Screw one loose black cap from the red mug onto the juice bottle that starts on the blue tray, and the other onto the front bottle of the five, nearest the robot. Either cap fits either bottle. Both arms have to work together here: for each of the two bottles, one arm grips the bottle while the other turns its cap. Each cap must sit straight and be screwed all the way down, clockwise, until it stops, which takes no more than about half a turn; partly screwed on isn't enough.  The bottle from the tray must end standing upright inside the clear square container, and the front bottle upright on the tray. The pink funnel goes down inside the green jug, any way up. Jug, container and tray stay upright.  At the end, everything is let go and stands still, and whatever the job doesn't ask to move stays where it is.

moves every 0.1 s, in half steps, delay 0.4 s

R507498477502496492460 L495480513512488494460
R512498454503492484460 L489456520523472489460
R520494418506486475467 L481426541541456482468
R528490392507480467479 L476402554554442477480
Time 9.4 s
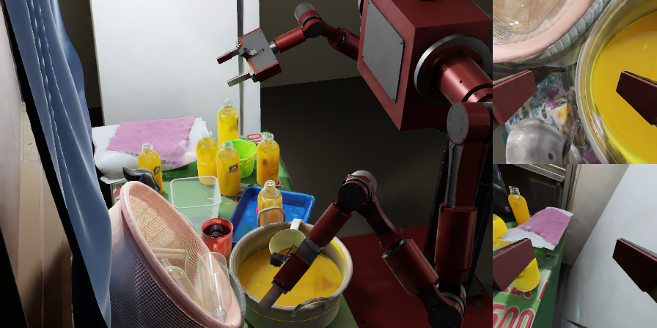C537 R486782744410537479468474591092e605797797 L514798533446583486534537587092e601790518

R532486376509474461494 L455412572556430478495
R534484366510472457500 L438434587556420478500
R537482363510468453500 L419486588543422483500
R539484363511462449500 L407528586529424488500
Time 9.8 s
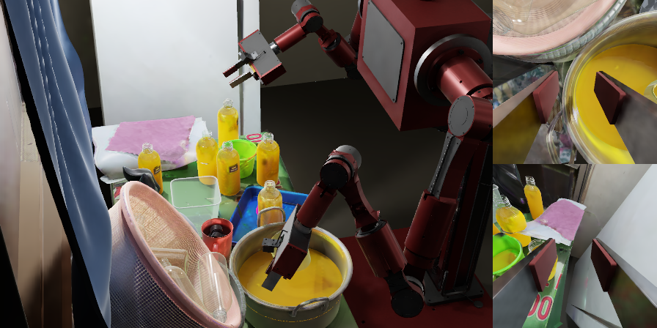C537 R490783731419553474457476587038e586802785 L513788540461592494512511599038e581787529

R542494366511460451500 L418548590526420483500
R546502369512462454500 L425554596526418477500
R549520374511468470500 L448544603528416467500
R548534377507474485500 L471530610531414460500
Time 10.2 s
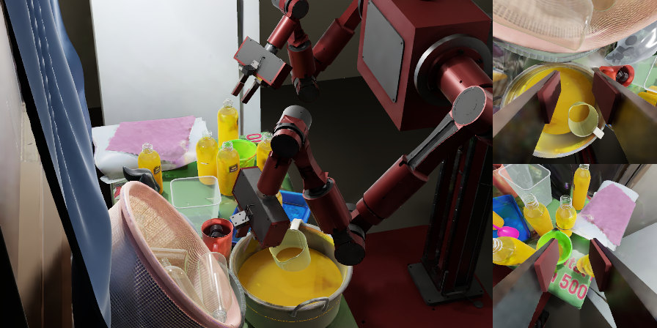C537 R498781702450578464432490572034e548799749 L498781558474596510453479586035e556777557

R548552384504482499500 L482524607529424461500
R546560387502486509500 L490524598527434463500
R537566408502490509500 L495530558517462479500
R527570424502494509500 L497536524505490495500
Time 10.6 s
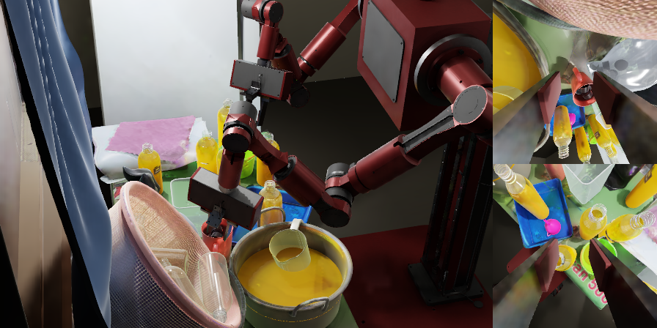C537 R508784673484591462414506551034e540790726 L485792580488598516408483534035e552771581

R513560458 L499528506
R501548486 L500516502
R496526499 L498506498
R499506504 L499500496
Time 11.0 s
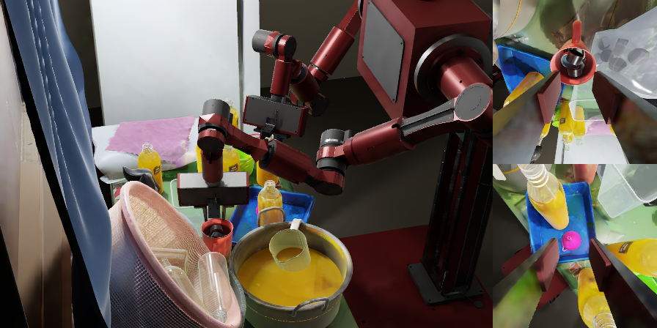C537 R517798650483590461410501543034e551793720 L483798598499596529400500496035e550763595

L499498494
L497498493
hold
hold
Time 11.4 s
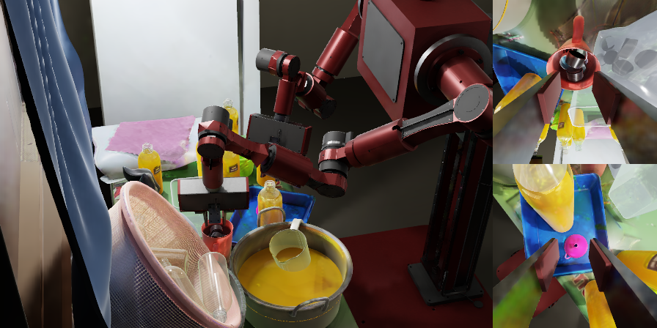C537 R518806646482590461409501542034e556796722 L483802599500596529400501495035e551765596

hold
R496512499 L500524508
R494524499 L502546517500500498500
R494536499 L503546515
R495542497 L500538510
R495538497 L500534508
R497534497 L502530509
R498528498 L501522506
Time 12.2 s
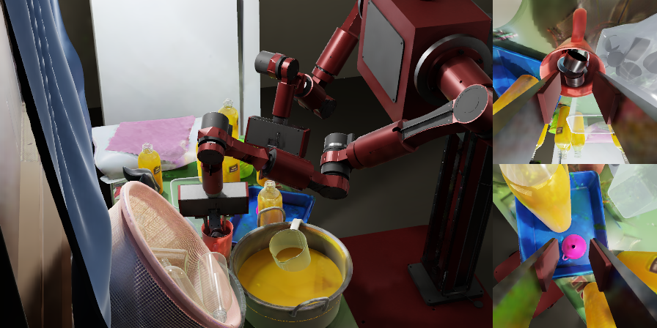C537 R517809646482590461409500542034e557797724 L483808600500596529400502494035e553767596

R499522496 L501516504
R498512498 L500508502
hold
hold
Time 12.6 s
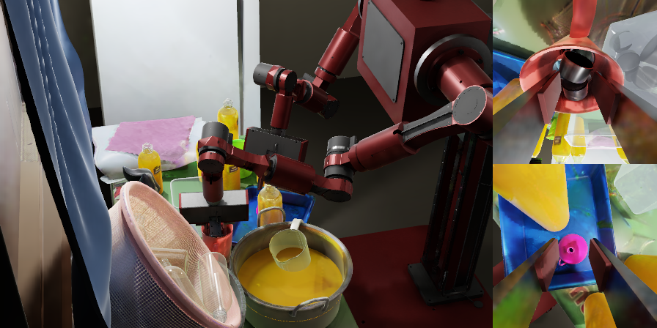C537 R516817645482590461409500542034e559799727 L483815602500596530400502494035e555769596

hold
R500500500500500500466 L500500500500500500464
R500500500500500500466 L500500500500500500464
R500500500500500500491 L500500500500500500470
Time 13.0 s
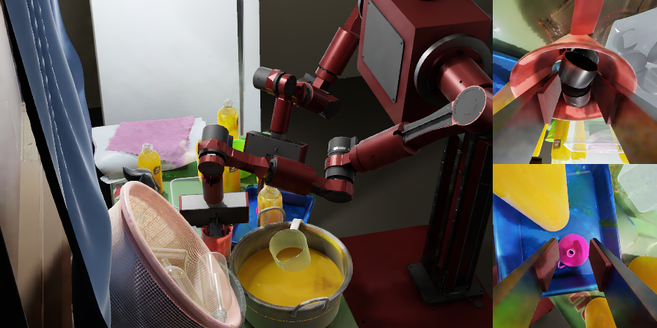C537 R516819645482590461409500542034e560800727 L484816602500596530400502494035e555770597

R500500500500500500493 L500498500500500500470
R500500500500500500493 L500500500500500500470
R500500500500500500493
hold
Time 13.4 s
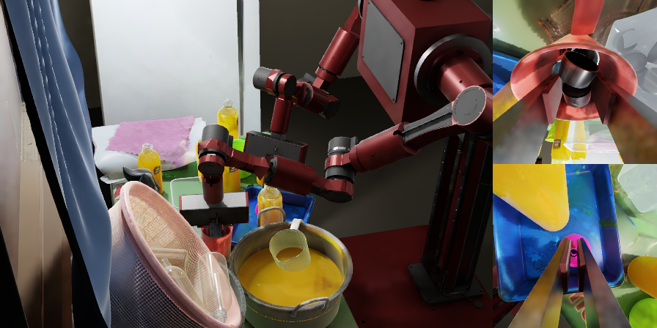C537 R516819645482590461409500542007e560799727 L484816602500596530400502494031e555770597

hold
R502476502 L499480494
R503452507 L501462488
R498420518500498500493 L499448485
R494398527 L499440485
R475388539500496500493 L498448489
R460384552500494500493 L499458494
R452384561500494502493 L498478498
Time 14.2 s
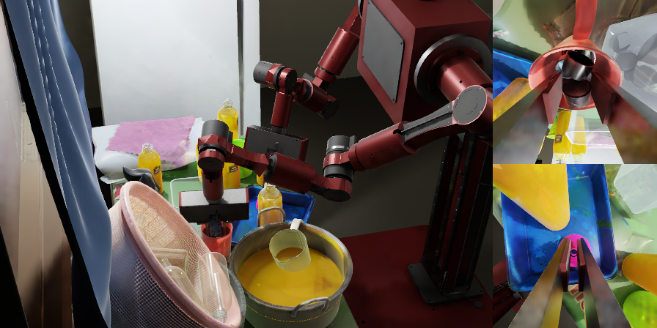C537 R516813647482591462409500542007e557798725 L484811601501596529400502495031e554768596

R450386567500492502493 L498494500
R454410588500488500493
R456432605500486500493
R460500606500484500493
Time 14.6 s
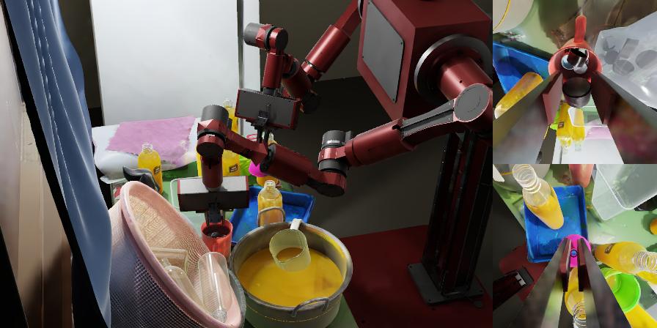C537 R510788656484591462408500539007e542789720 L483801599500596529400502495031e551765596

R462560598500484500493
R472592572500488500493
R478602544500492500493e546560596
R489582522e541542566
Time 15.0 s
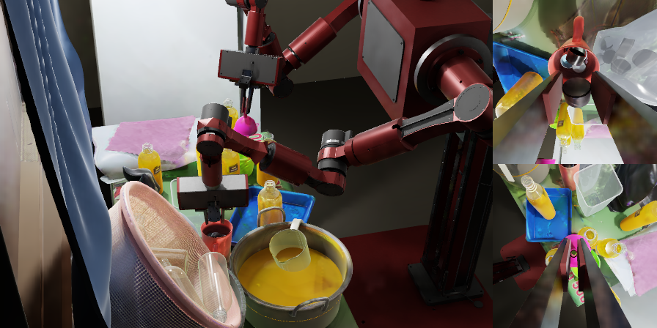C537 R500772676488591460404500529007e526780725 L483801599500596529400502494031e550764596

R498556508
R502528502
R500506502
hold
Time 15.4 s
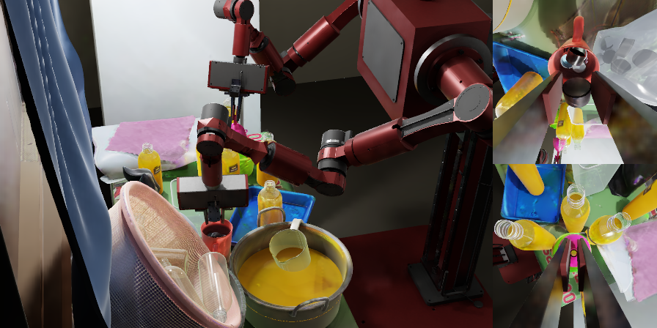C537 R495790689491591459402500521007e530790744 L483801599500596529400502494031e550764596

hold
R502520498
R504542499
R506562501
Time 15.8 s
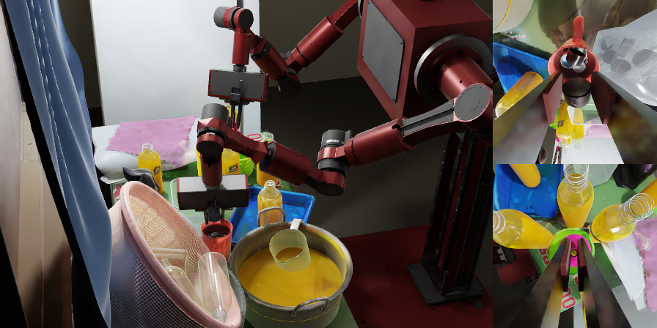C537 R495795690491591459402500520007e535793749 L483801599500596529400502494031e550764596

R506574501
R503572503
R502566502
R502548502
R502532500
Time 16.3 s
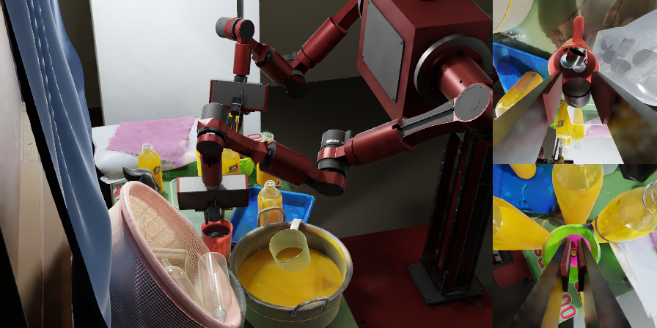C537 R495805689491591459402499520007e541797752 L483801599500596529400502494031e550764596

R502516500
R502504500
hold
hold
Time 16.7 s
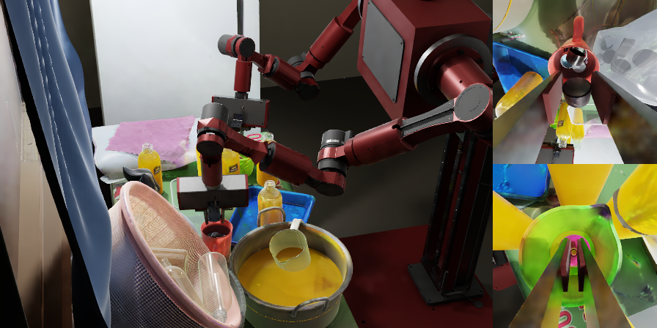C537 R496817689491591459402500520007e549801756 L483801599500596529400502494031e550764596

R500478500500500500540 L500482498499506504490
R500456500500500500540 L501462496498510510490
R500422502498504498537 L499458496495530530490
R500396502499508494517 L499460496493550550490
R508382492495518495500 L511466507487556559490
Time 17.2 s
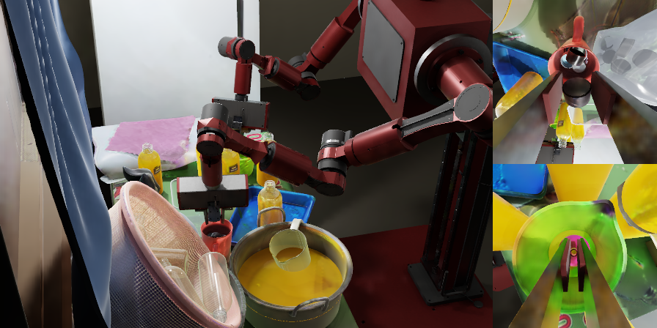C537 R496818690491591459402500520017e549801756 L483800599500596529400501495030e551765596

R518374482489526495500 L520468519481560566490
R549414445467530517500 L533476534477558569490
R577450413450534540500 L545484545472554570490
R591484405445532545500 L552490553468552569490
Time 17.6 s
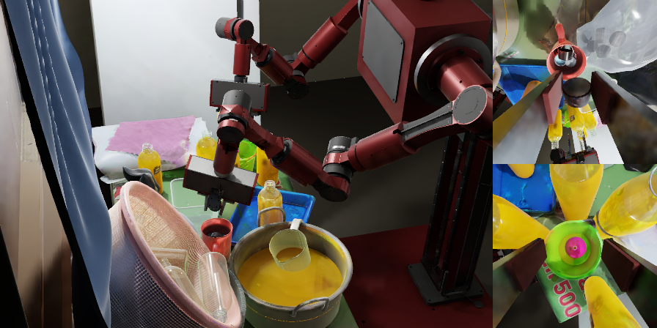C537 R496800690492591459404503526064e542797750 L483790598481594527406474524030e556771595

R589502403444530549500 L557490558466552570490
R572524416454524539500 L561492557462550569490
R554524442468514526500e683494590 L538500531477526538490
R550530441468514524500e650476572 L538500531475526538490
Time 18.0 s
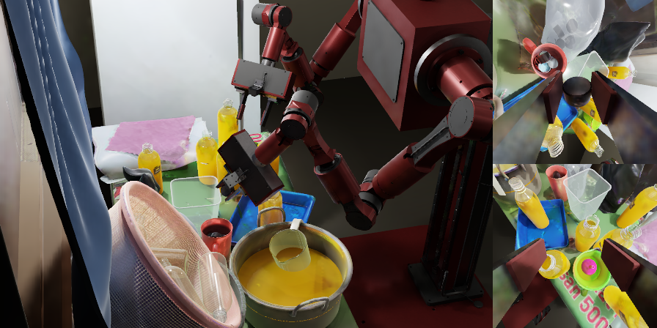C537 R507783676465572440413497548064e557800742 L490784606444579527451443566030e574789591

R540526451475510519500 L525492524481522531490
R540554439476506517500 L541500528470524532490e580520481
R533576417465508521500 L556486543448536558490e615524462
R526582420470504516500 L562500543449532554490
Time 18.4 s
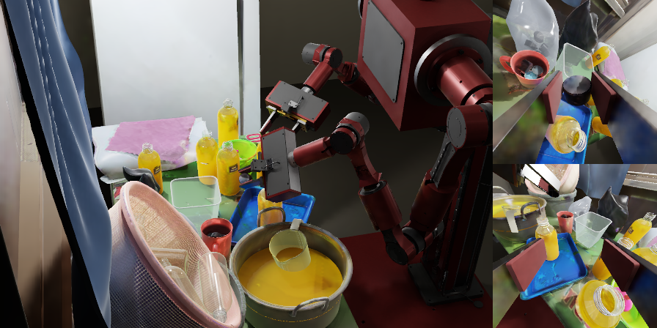C537 R520786660439538430423493563064e605806757 L500781616423556531499450587031e598804578

R510572426477502511500 L556502535451526546490
R491546447488502506500 L532516521470516526490e582502500
R479526467 L510534510490506508490e563500512
R485508484 L501528504
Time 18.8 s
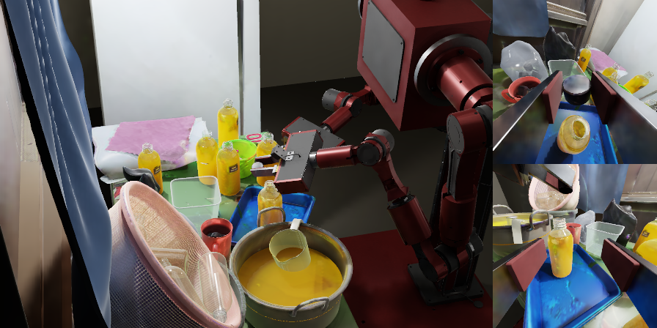C537 R527799645431513429428497569064e623801762 L509779623414537536531483593031e616808569

R497502495 L502518502
L502508500e524498520
Le520498521
hold
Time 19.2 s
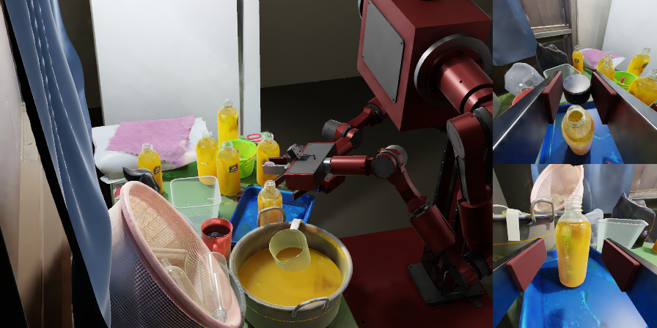C537 R526808635430505429429500570064e622801754 L515782628412529539542508590031e631809566

hold
hold
hold
hold
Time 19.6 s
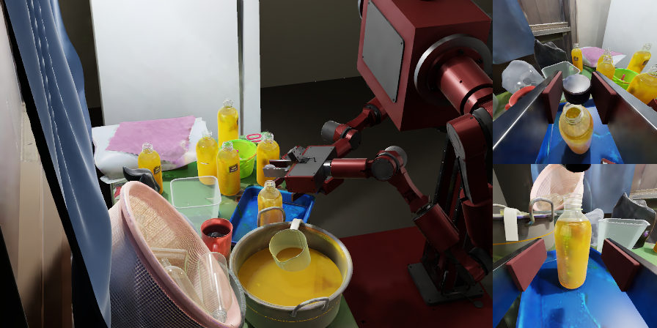C537 R525808635430505429429500570064e621801753 L515784629413529539543508590031e635809568

R489500485500500500528 L500516492
R478498470500500500528 L501534486504500499490
R467498462500500502505 L502534492e539496509
R462500461 L500528498e535496526
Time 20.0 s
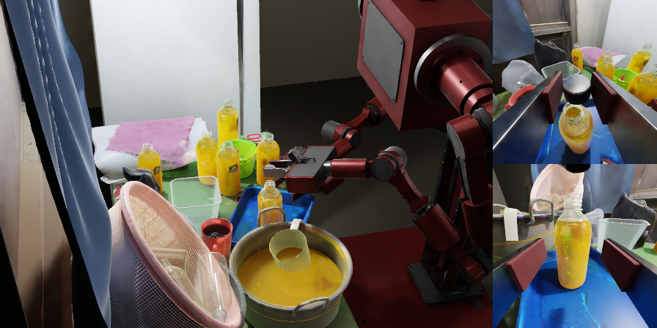C537 R525808635430505429429500570064e621801753 L515784628413529539542508590031e636809568

R465500465 L500522500
R472500471 L500520500
R485500484 L500510500
R497498497 Le508498510
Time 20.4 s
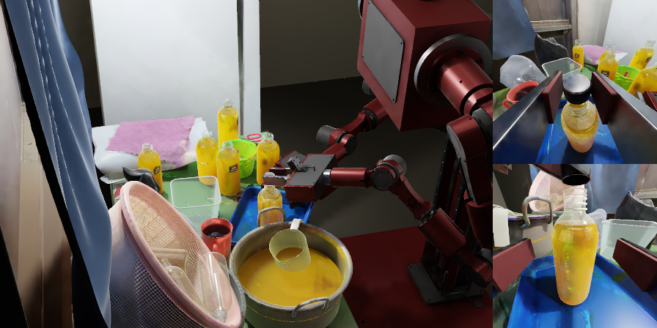C537 R520808629430504429429500570092e617802747 L515789626412528539542506590031e640808567

R500500500 Le508498512
hold
hold
hold
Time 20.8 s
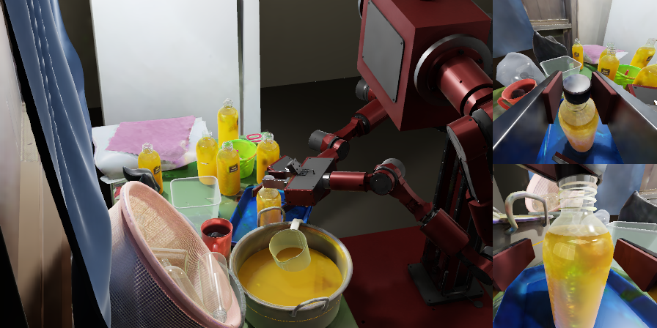C537 R515808624430503429429499570092e611803742 L515791627412527539542506590031e643808568

R500500500500500500460 L500500498498500500522
R500500500500500500460 L500500498498500500522
R500500500500500500460 L500500500500500500511
R500500500500500500460
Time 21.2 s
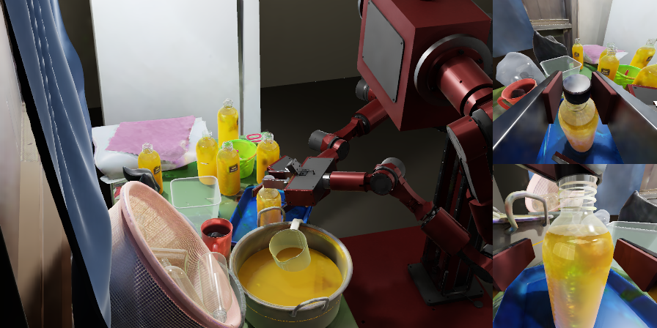C537 R515808624430503429429499570092e611803742 L515791627412527539542506590031e644808570

R500500500500500500460
R500500500500500500460
L500502500493502484500
L500504500487506468500
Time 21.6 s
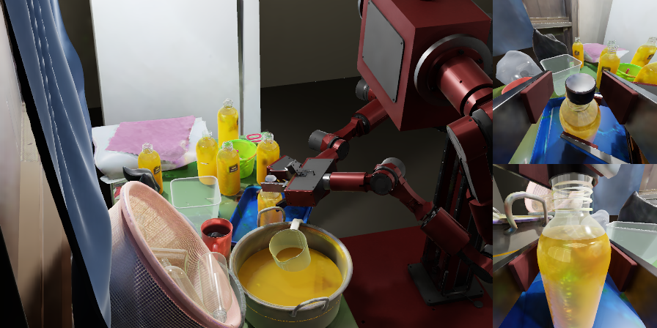C537 R515807624430503429429499570061e611803742 L515792627412529539542506590052e643808569

L500498502477510448500
L500498500468514431500e278472621
L502494500459516417500e246426648
L503488503453516410500e246384636
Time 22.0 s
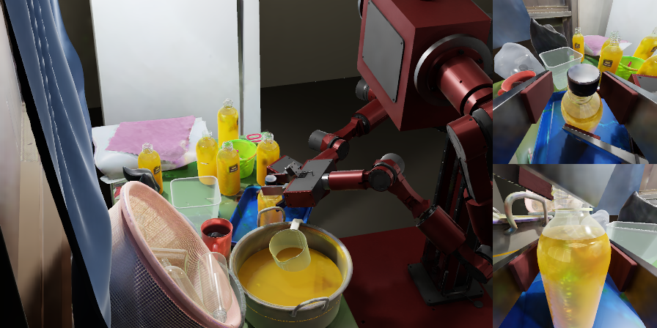C537 R515807624430503429429499570061e611803742 L515795626416539538544506590052e636808572

L506486501449516415500e295374604
L500480502456514433500
L498488500469508454500
L498492502480504471500
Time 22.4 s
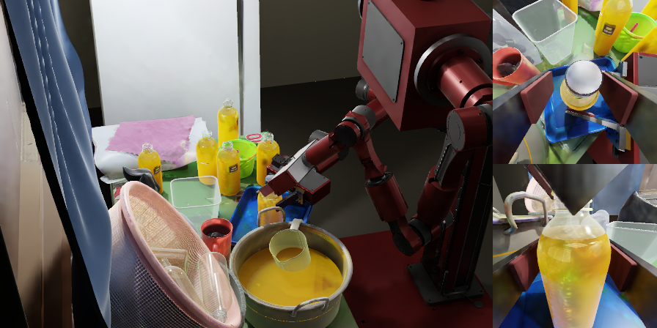C537 R515807624430503429429499570061e611803742 L516797626452583529554503584052e597801590

L498496500491504486500
hold
hold
hold
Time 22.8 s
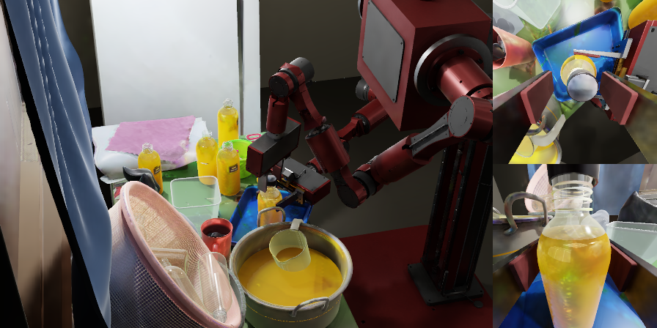C537 R515807624430503429429499570061e611803742 L516795626496600503562500579052e568780604

hold
L503500503500500500460
L505500505500500500460
L503498507500500500470
L503498505500500500470
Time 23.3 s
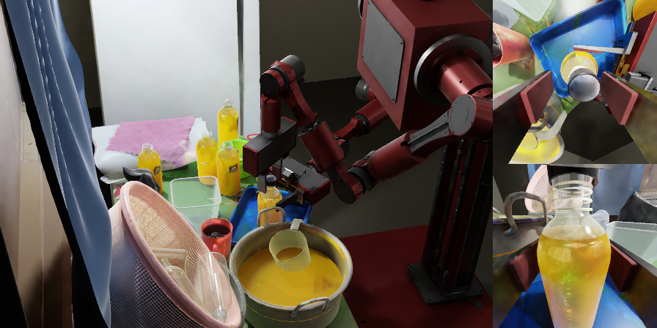C537 R515807624430503429429499570061e611803742 L516795625500600500562500578052e566778605

L503500503500518500470
L502502502500536500490
L500502500500562500490
L500502500500582500490
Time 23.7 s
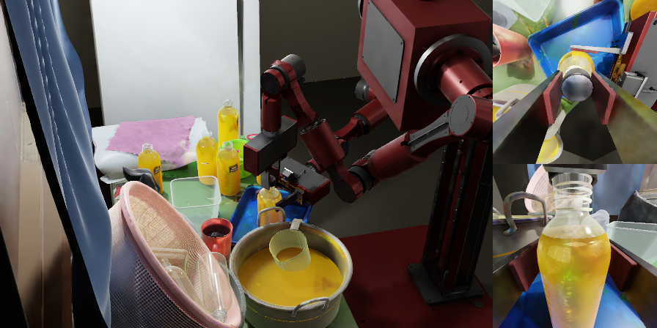C537 R515807624430503429429500570061e611803742 L517795626500600501563499578030e566778605

L498502498500592502490
L498502498500600502490
L500502498498602500490
L500502498498602500490
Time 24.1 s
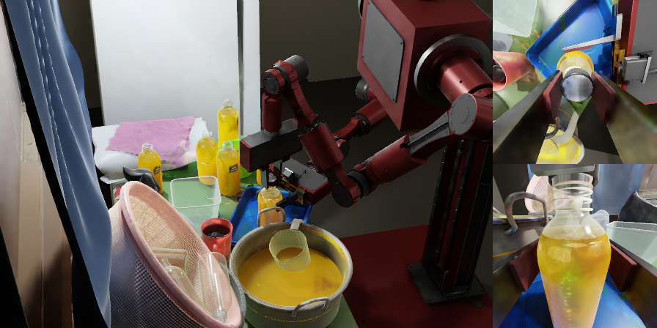C537 R515807624430503429429499570061e612803742 L517795626501600501587499550030e563778600

L498502498500602500490
L498502498500602500490
L498502498500598500490
L498502498500594500490
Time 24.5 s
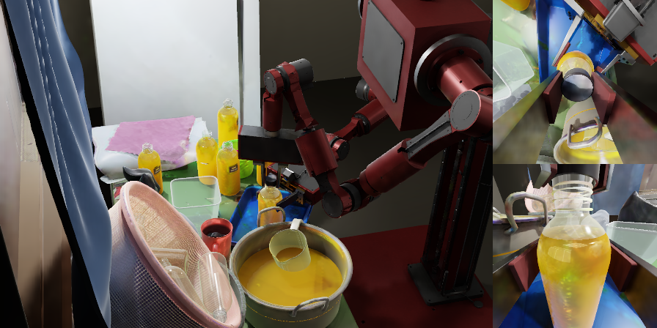C537 R515808624430503429429499570061e612803742 L518795626500600500596500473030e556776588

L498502498500586502490e485484474
L498502498500580502490e493492486
L500502500500578500490
L500500500500578500490
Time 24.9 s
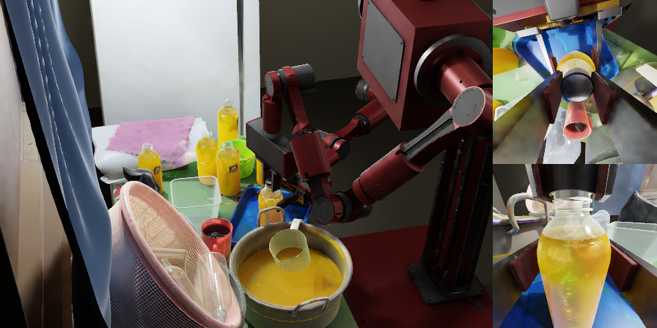C537 R516807624430503429429500570061e612803742 L518796626501600500549499413030e550772576

L498500498498580500490e494492490
L498502498498578500490e500500500
L502502502500576500490
L502502500500578500490
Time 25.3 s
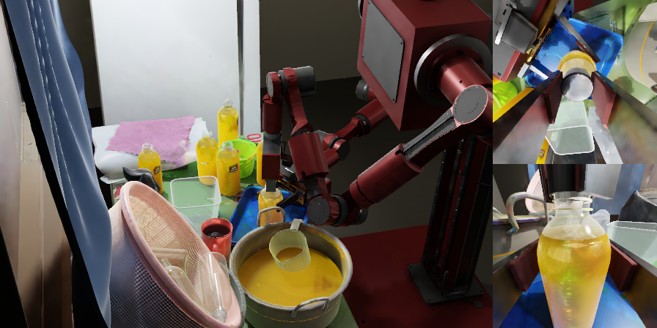C537 R516808624430503429429500570061e612803742 L518797626500600500486500401030e547768570

L498502498500558500490e496494491
L498500500500538500490e502502500
L502500502500520500490
hold
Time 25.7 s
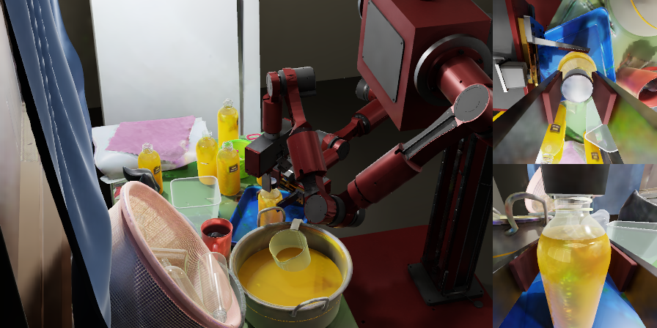C537 R515808624430503429429500570061e612803742 L518797626500600499432500427031e545766568

hold
hold
R500500500500500500531
R500500500500500500531
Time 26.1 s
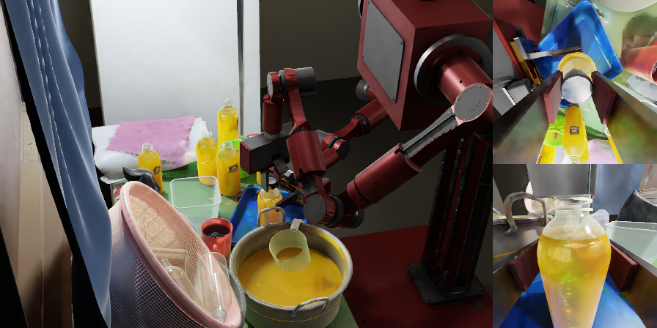C537 R515808624430503429429500570061e612803742 L518797626500600499417500444030e544765566

R500500500498500498519
hold
hold
hold
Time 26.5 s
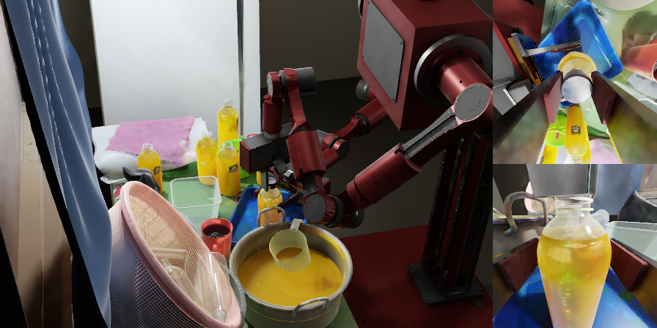C537 R515808624430503429429500570082e612803742 L518797626500600500416500446030e544765566

R515500516 L500480500
R528498529 L500460500
R546500553500502500500 L485434503500496500490
R557498574500504500500 L472416506500490500490
R556500597500512500500 L446410515500482500490
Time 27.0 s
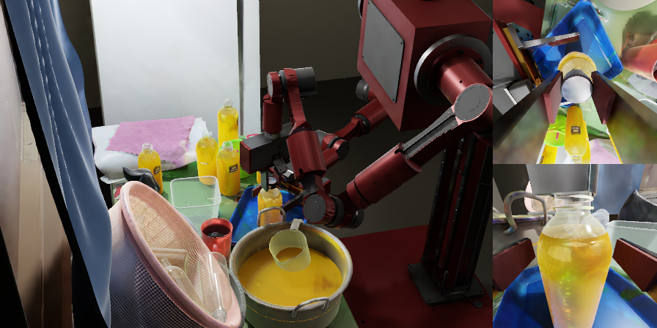C537 R516808625430503429429500570091e613803743 L518797626500600499416500446030e544764567

R551500612500520500500 L424410520502474500490
R554498617500532498500 L412414519502466502490
R556496615498540498500 L406422518500464502490
R531496618498540498500 L395444513500454502490
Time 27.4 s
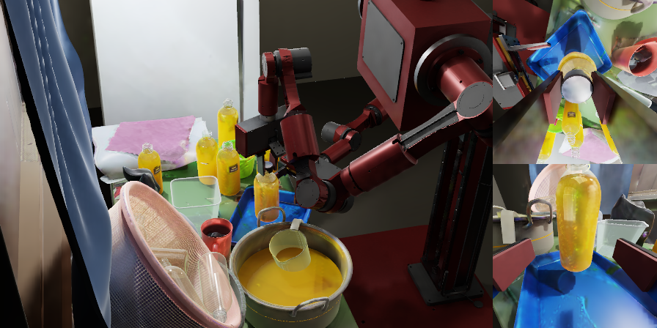C537 R526807637428503431431500572091e625799752 L513782627501600499419500441030e539755571

R503496624500538498500 L384462507500442500490
R479500602500530498500 L397478504500450500490
R462506580500522498500 L410486507500458502490
R461510538500512500500 L435498506500478502490
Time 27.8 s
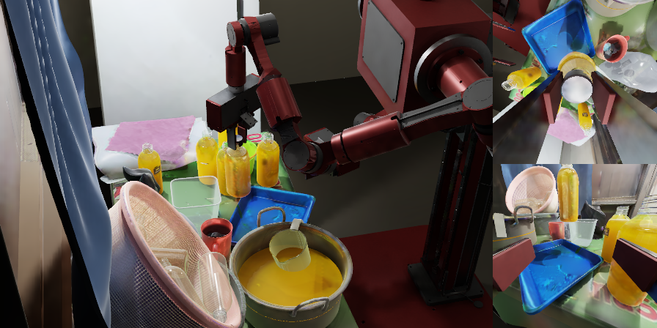C537 R536806663413503451451500587091e652781753 L494766631501600499438500421030e532735580

R465516500 L458504505
R481508494 L481504504
R496500499 L498498502
hold
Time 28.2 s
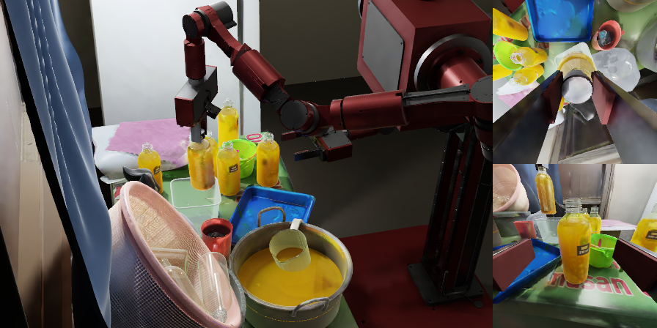C537 R531806683405504469469500595091e659773749 L472763632501600499469499405030e530717588

hold
hold
hold
hold
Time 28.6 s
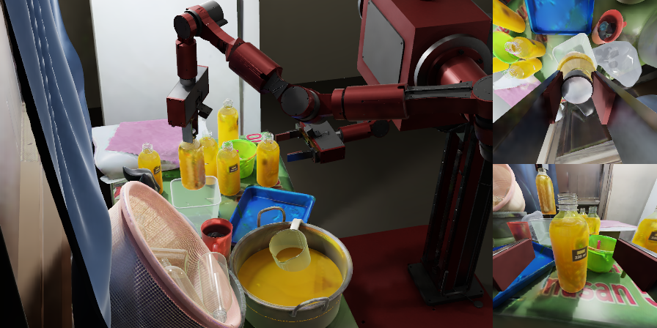C537 R527807682405503470470500595091e657775747 L468763633500600499469499405030e530713591

R495502493 L502518498
R491504486 L505536497
R480504487 L507564497
R472502490 L505586497
R468500489 L502596498
R468500489 L502600500
R469500491 L502584500
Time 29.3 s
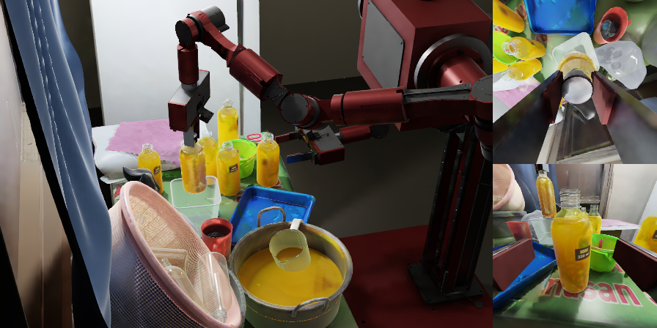C537 R526808681405503470470500596091e656776745 L469768633500600500469500405030e531718590

R471500492 L502566500
R477500493 L500544500
R483500494 L500528500
R491500496 L500514500
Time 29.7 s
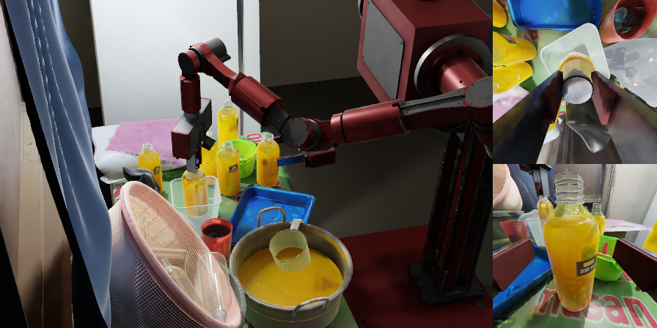C537 R519808678405503470470500596091e651780743 L470788632500600500470500405030e532730588

L500504500
hold
hold
R500500500500500500460 L500500500500500500514
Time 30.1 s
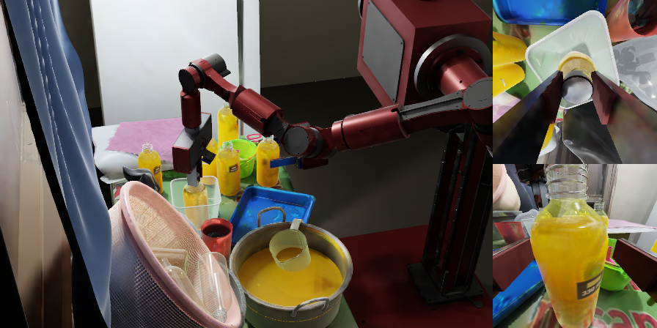C537 R515809677405503470470500596091e648782741 L470797632500600500470500405030e533735588

R500500500500500500460 L500500500500498500506
R500500500502500500460
R500500500500500500460
R500500500500500500460
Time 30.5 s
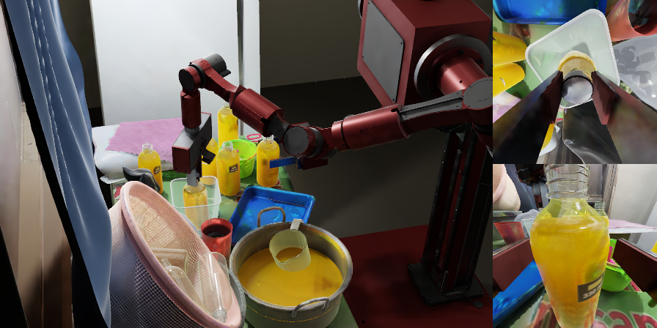C537 R515809677405503471471500596079e648782741 L470797632500600500470500405033e533735588

R500500502500500500460
hold
L500480500
L500458500
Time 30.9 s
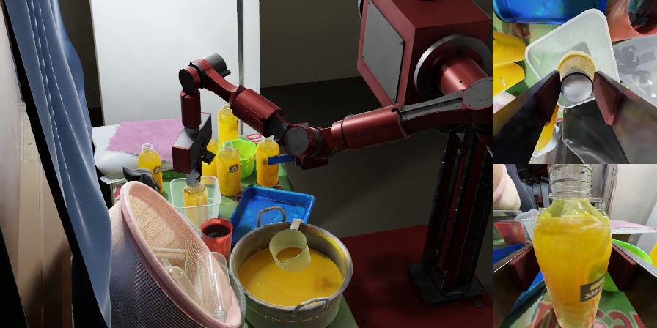C537 R515809677405503470470500596061e648782741 L469797632500600500470500405036e533735588

R500480500 L506448499494480499500
R500460500 L511444496488460497500
R508436483500488500490 L517474489484434498500
R516420467500476500490 L520508482480414500500
R501452433500476502490 L518520455478412505500
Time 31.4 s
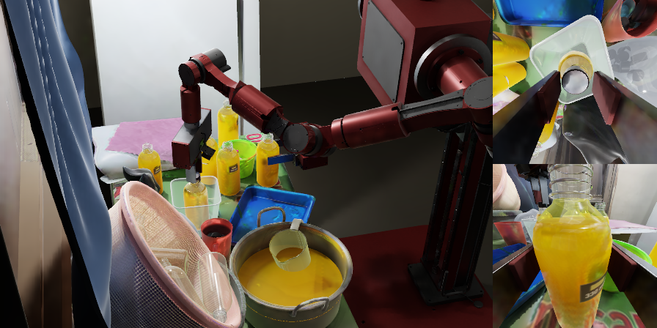C537 R515808677405504470470500595061e648782741 L470792632500600498474498404035e533732589

R484484398500478502490 L514518429479410514500
R478492387500480500490 L525526415483412523500
R476492386500484502490 L538530412483414529500
R482498396500488502490 L548544423486428528500e543620462
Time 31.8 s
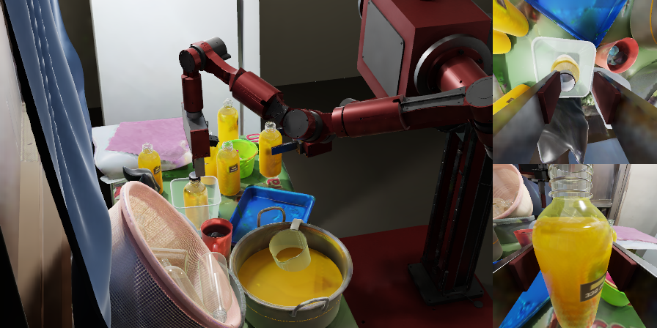C537 R516796671408505460460500592061e647784746 L473787628504599487529486405035e533730593

R488502407500490500490 L551550436488442526500e552614477
R492508435 L531548460493468515500
R495510460 L509542479498492502500
R498506481 L500528490
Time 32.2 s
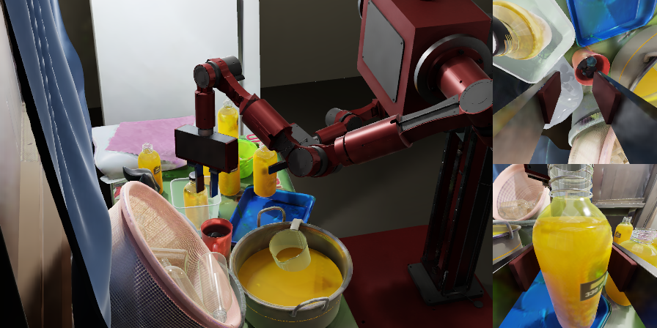C537 R512797647415505448448500585061e634792739 L479793611499597475584487447035e537747584

R498498498 L499516496
R498498502 L500508498
hold
hold
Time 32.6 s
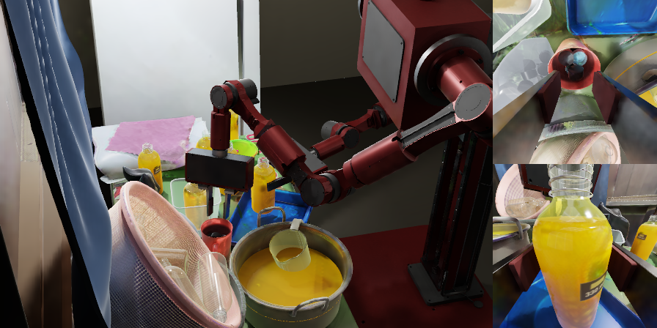C537 R511799634417506445444500583061e629793731 L485801603496595470594493466035e543762580

hold
hold
R500510500 L497518495498498498500
R500522500 L496536491499494496500
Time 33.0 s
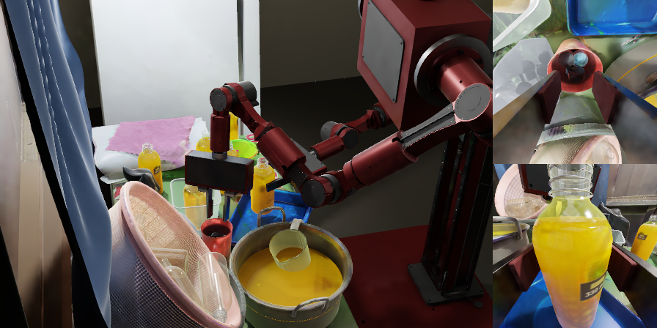C537 R511799635417506445445500583061e629793731 L485803603496595470594493466035e544762580

R500532500 L498536489
R500538500 L500534490
R500532500 L500534490
R500526500 L500532490
R500520500 L500522492
R500514500 L499514494
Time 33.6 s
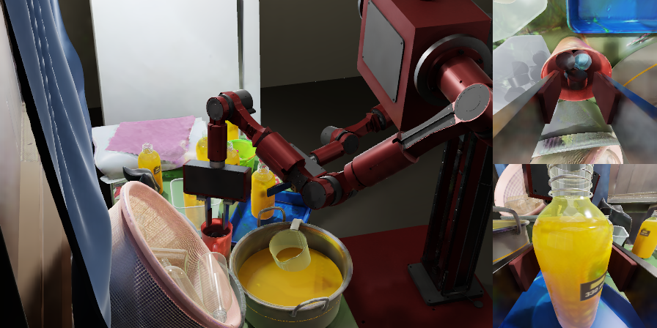C537 R511804634417505445444500583061e628793731 L484809601499595470594491468035e544763579

R500508500 L500508498
hold
hold
hold
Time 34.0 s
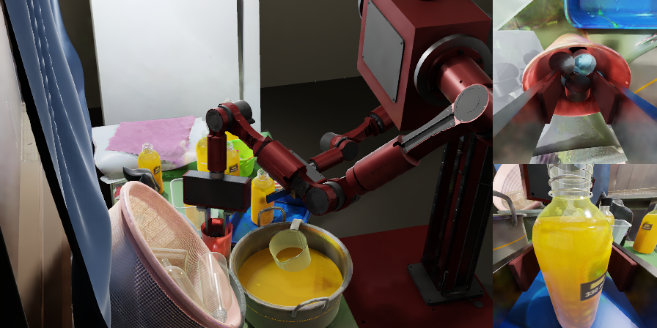C537 R511808634417505445445500583061e627794732 L484815599499595470595491469035e546766578

L500500500500500500464
L500500500500500500464
L498500500500500500471
L500500500500500500471
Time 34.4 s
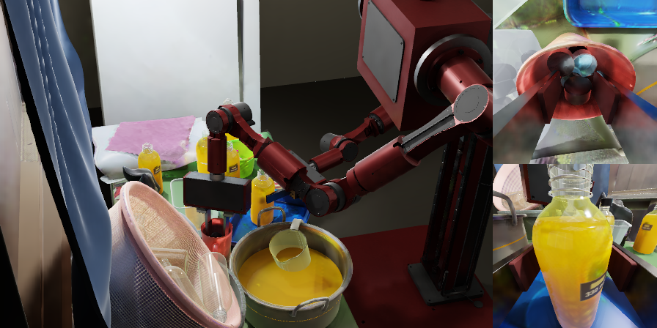C537 R511808634417504445445500583061e626794732 L484816599499595470595491469035e546766577

L500498500500500500471
L501478506
L501458515
L498436518
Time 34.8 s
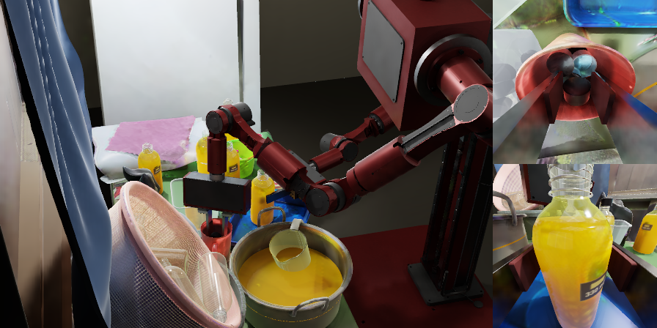C537 R511808634417504445445500583061e626794732 L484816599499595470595491469030e546766578

L500420518
L510420537510468521490
L522424558522436540490
L529436570530428548490
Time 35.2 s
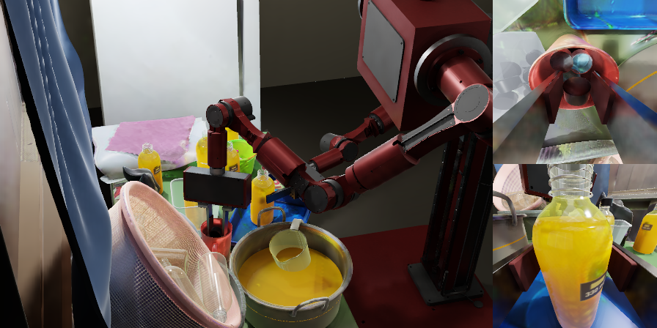C537 R511808634417504445445500583061e626794732 L484810601499595469595491469030e545765579

L531442574531424552490
L529460580541428554490
L528474586549434558490
L530494587559446558490
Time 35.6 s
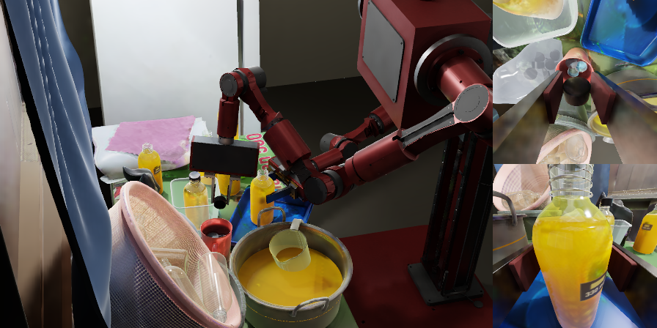C537 R511808634417504445445500583061e626794732 L487793610487597478599514501030e547765587

L528504588564458563490
L549502556573478557490
L569492530580498553490e722616453
L576490500577510542490e730590434
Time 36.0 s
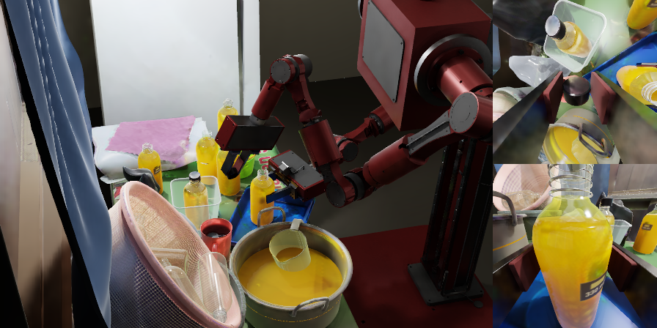C537 R511808634417504445445500583061e626794732 L492784628453588495569540561030e565780598

L580488483570520534490
L551508485543514520490
L522536493517506506490e584506465
L506528499507502504490e552498505
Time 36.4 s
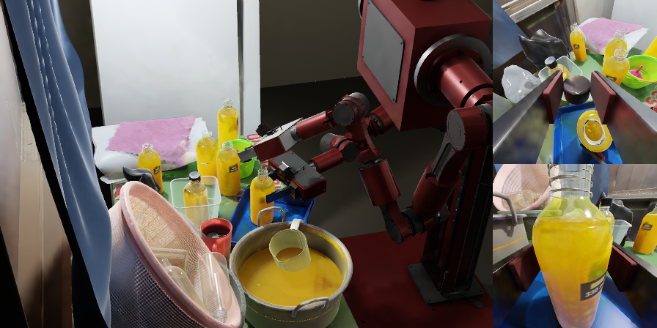C537 R511808634417504445445500583061e626794732 L503780639421553530546519587030e601802592

L502520498
L500508500
hold
hold
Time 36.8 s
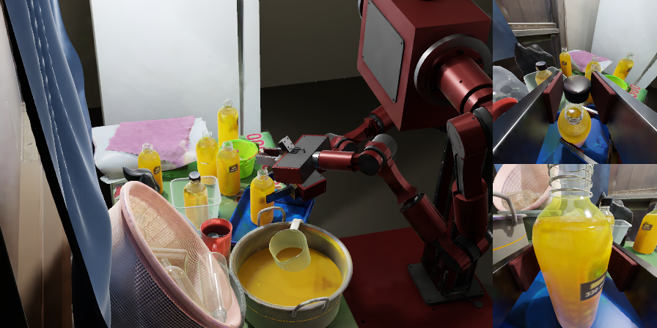C537 R511808634417504445445500583061e626794732 L512782637418530549552500586030e629809578

hold
L499516496493502503490
L500532492488504508490
L499530494493502505490
L500524498e520498511
L500520500e522496519
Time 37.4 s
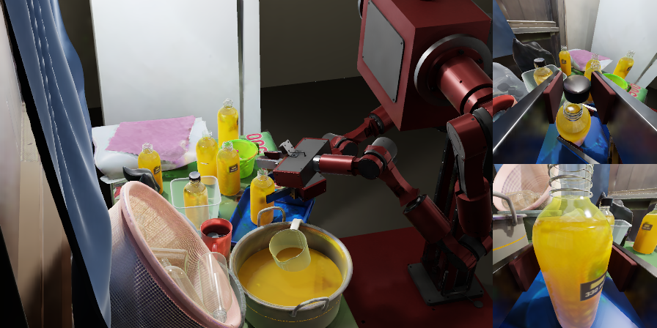C537 R511808634417504445445500583061e626794732 L512784637418529550552500585030e632808578

L502520500
L502510500
hold
hold
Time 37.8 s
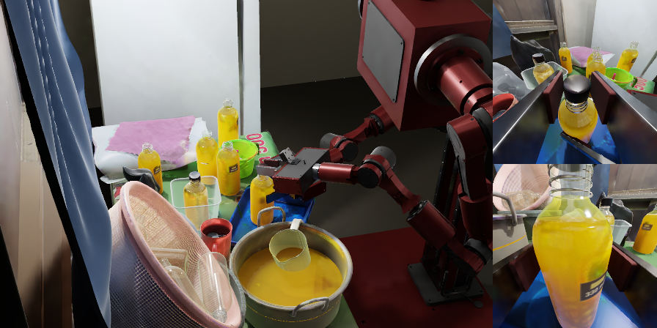C537 R511808634417504445445500583061e626794732 L511790636418529550553506584030e635808575

hold
L500500500500500500523
L500500500500500500523
L498500500500500500511
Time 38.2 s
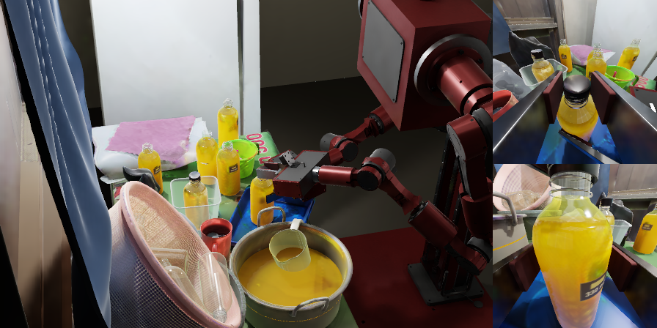C537 R511808634417504445445500583061e626794732 L512791636418529550553505585030e637808576

hold
hold
hold
L500502500491502486500
L500504502482504469500
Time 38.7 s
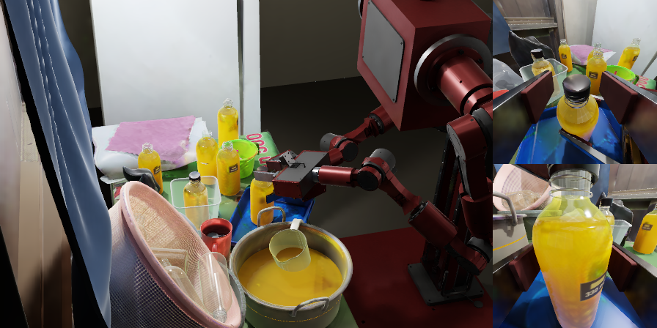C537 R511808634417504445445500583061e626794732 L512791636418529549553505585052e635808577

L497498503472506451500
L496498501461508434500e294452614
L496492501451510426500e271410634
L497490503446510418500e281376619
L498486502450508429500
L498488502454506441500
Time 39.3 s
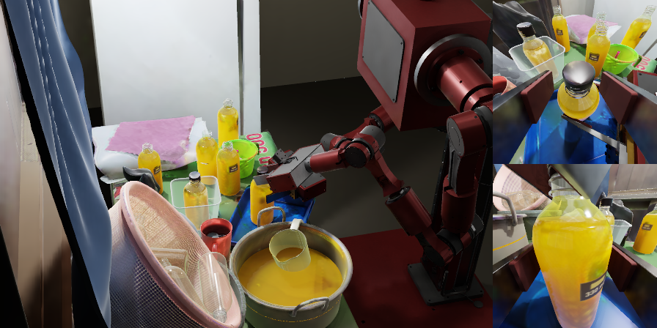C537 R511808634417504445445500583061e626794732 L512795636433560544557504582052e614805586

L498492500466504458500
L498492502477502472500
L500498500489500485500
hold
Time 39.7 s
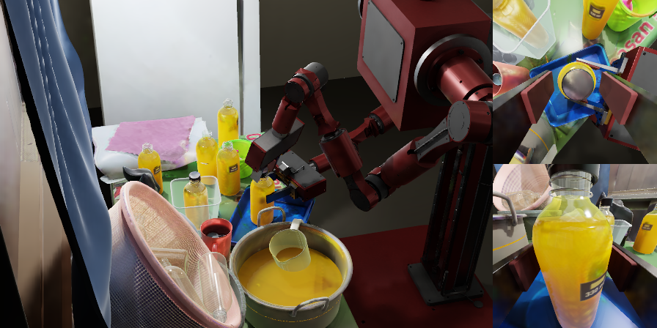C537 R511808634417504445445500583061e626794732 L512795636481597514564501577052e575784608

hold
hold
L498498500500502500460
L498498502500502500460
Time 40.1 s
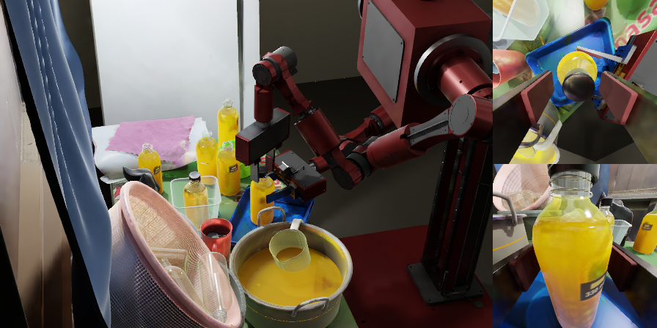C537 R511808634417504445445500583061e626794732 L512795636500600500565500576052e565773613

L500496502500500500470
L500496502500500500470
L500498502500518500470
L500502500500536500490
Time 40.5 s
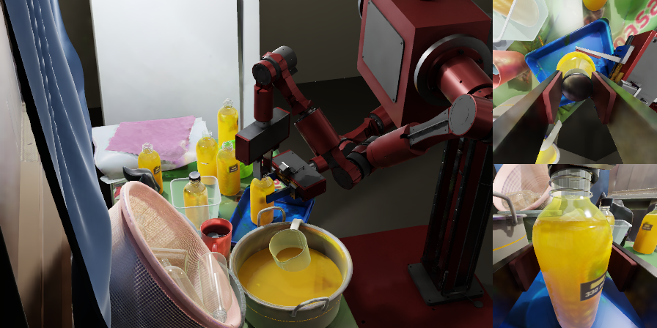C537 R511808634417504445445500583061e626794732 L512795636500600500565500576030e565773613

L498502500500562500490
L500502500500584500490
L498502498500594500490
L498502498500600500490
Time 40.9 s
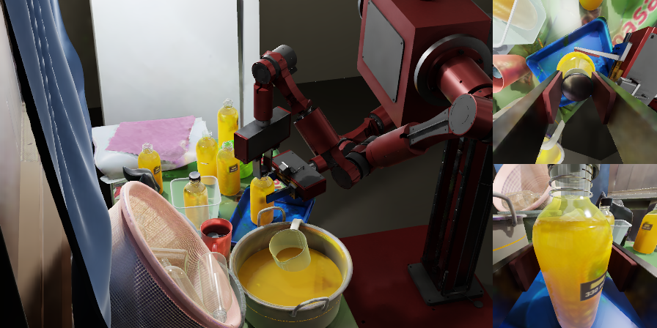C537 R511808634417504445445500583061e626794732 L512794636500600501572499570030e564773611

L498502498500602500490
L498502498500600502490
L498502498500600502490
L498502498498602500490
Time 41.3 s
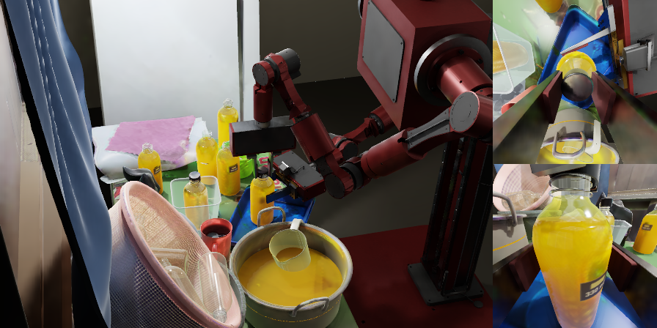C537 R511808634417504445445500583061e626794732 L512795636501600501599499510030e559773602

L499502496498598500490
L497500495500594500490
L498500498500588500490e485486476
L498502498500580500490e492492488
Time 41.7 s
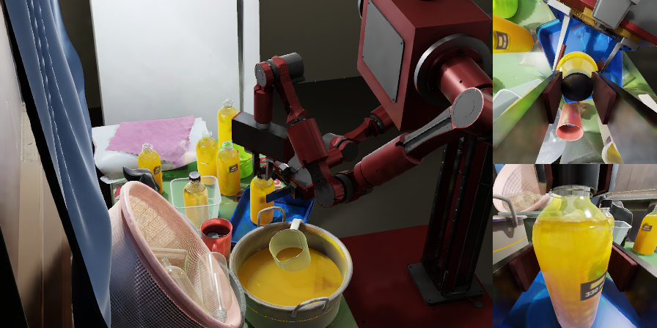C537 R511808634417504445445500583061e626794732 L513796636501600500576499435030e552771590

L500502500500580500490
L500500500500582500490
L498500498500584500490
L498502498500582502490e499498496
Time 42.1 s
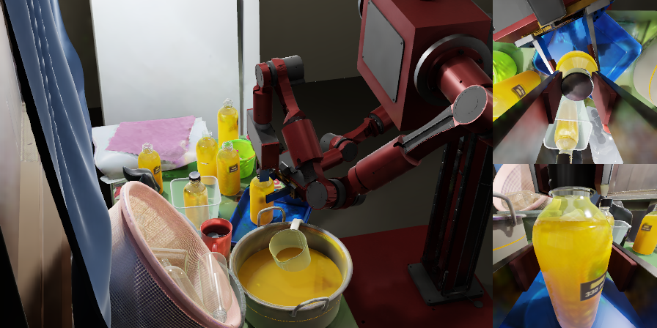C537 R510808634417504445445500583061e626794732 L512796636501600500515500401030e547766582

L498502500500578502490e503504503
L500502500500576500490
L500500498500560498490
L500500500500540500490
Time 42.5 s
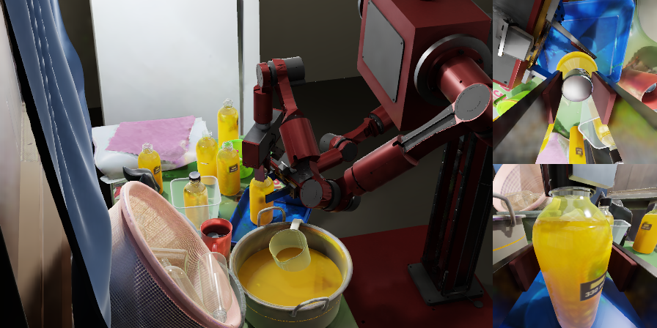C537 R510808634417504445445500584061e626794732 L512796636500600500454500411030e543762577

L500500500500520500490
L500500500500506500490
hold
hold
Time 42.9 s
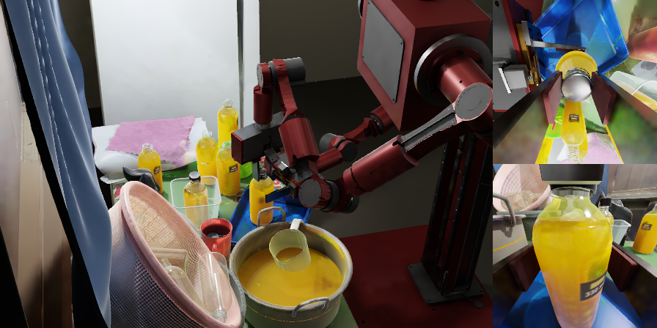C537 R510808635417504445445500584061e626795732 L512796636500600500418500443030e542761575

R500500500500500500532 L500500500500504500531
R500500500500500500532 L500500500500504500531
R500500500498500500519 L500500500500498500518
hold
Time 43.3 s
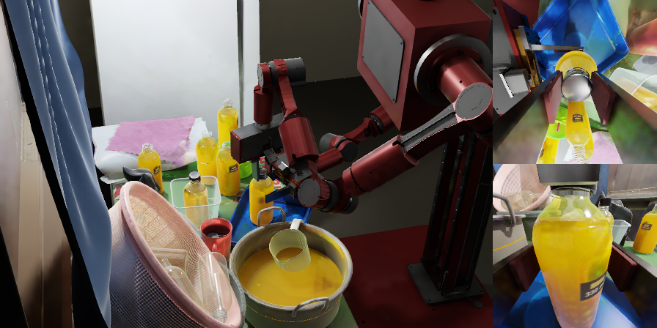C537 R510808635417504445445500584061e626795732 L512796636500600500415500447030e542760574

hold
hold
R520496513 L498480500
R539492527 L500460500
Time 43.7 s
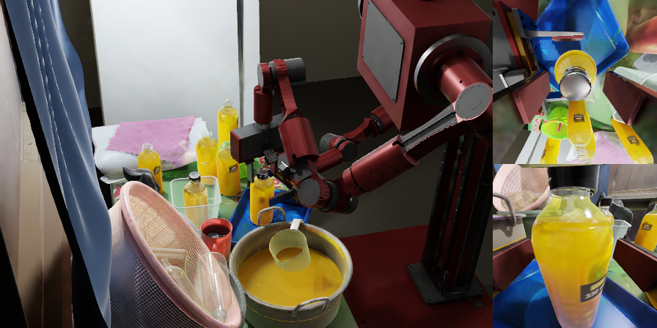C537 R510808634417504445445500583092e627794732 L512796636500600500414500449060e541760574

R561490540 L500440500
R575488550 L500426500
R563492541 L500438500
R544496530 L500456502
R521498515 L498478502
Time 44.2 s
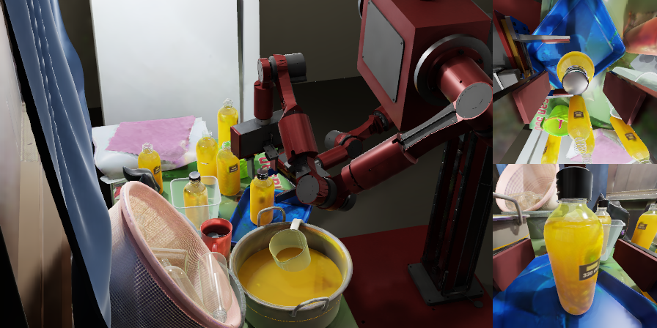C537 R516807638417504445445500583092e631793736 L513791636500600500414500449060e540758575

R505500503 L498496500e495490497
hold
hold
hold
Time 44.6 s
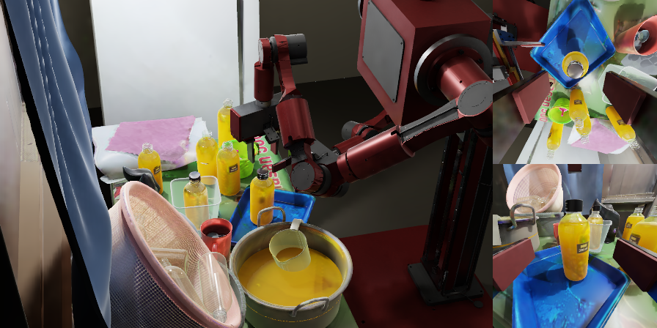C537 R527806646417504445445500583092e642789744 L512780636500600500414500449060e537752578

hold
hold
hold
hold
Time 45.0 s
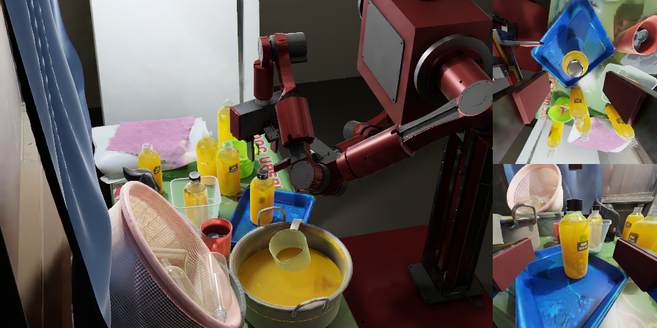C537 R528806646417505445445500583092e642788744 L512779636500600500414500449060e537751577

hold
hold
hold
hold
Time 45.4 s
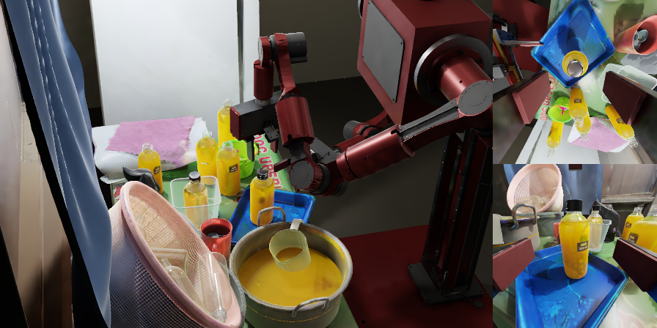C537 R528806646417504445445500583092e642788744 L512779636500600500414500449060e537751577

hold
hold
hold
hold
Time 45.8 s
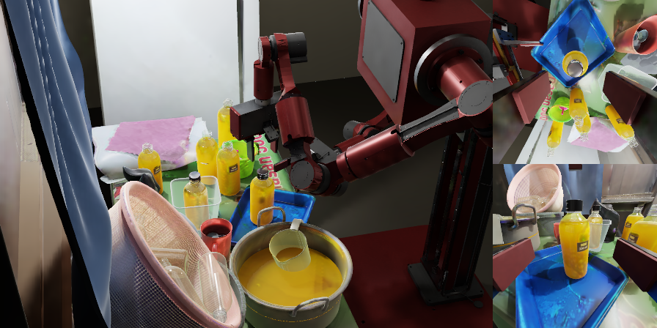C537 R528806646417504445445500583092e642788744 L512779636500600500414500449060e537751577

done
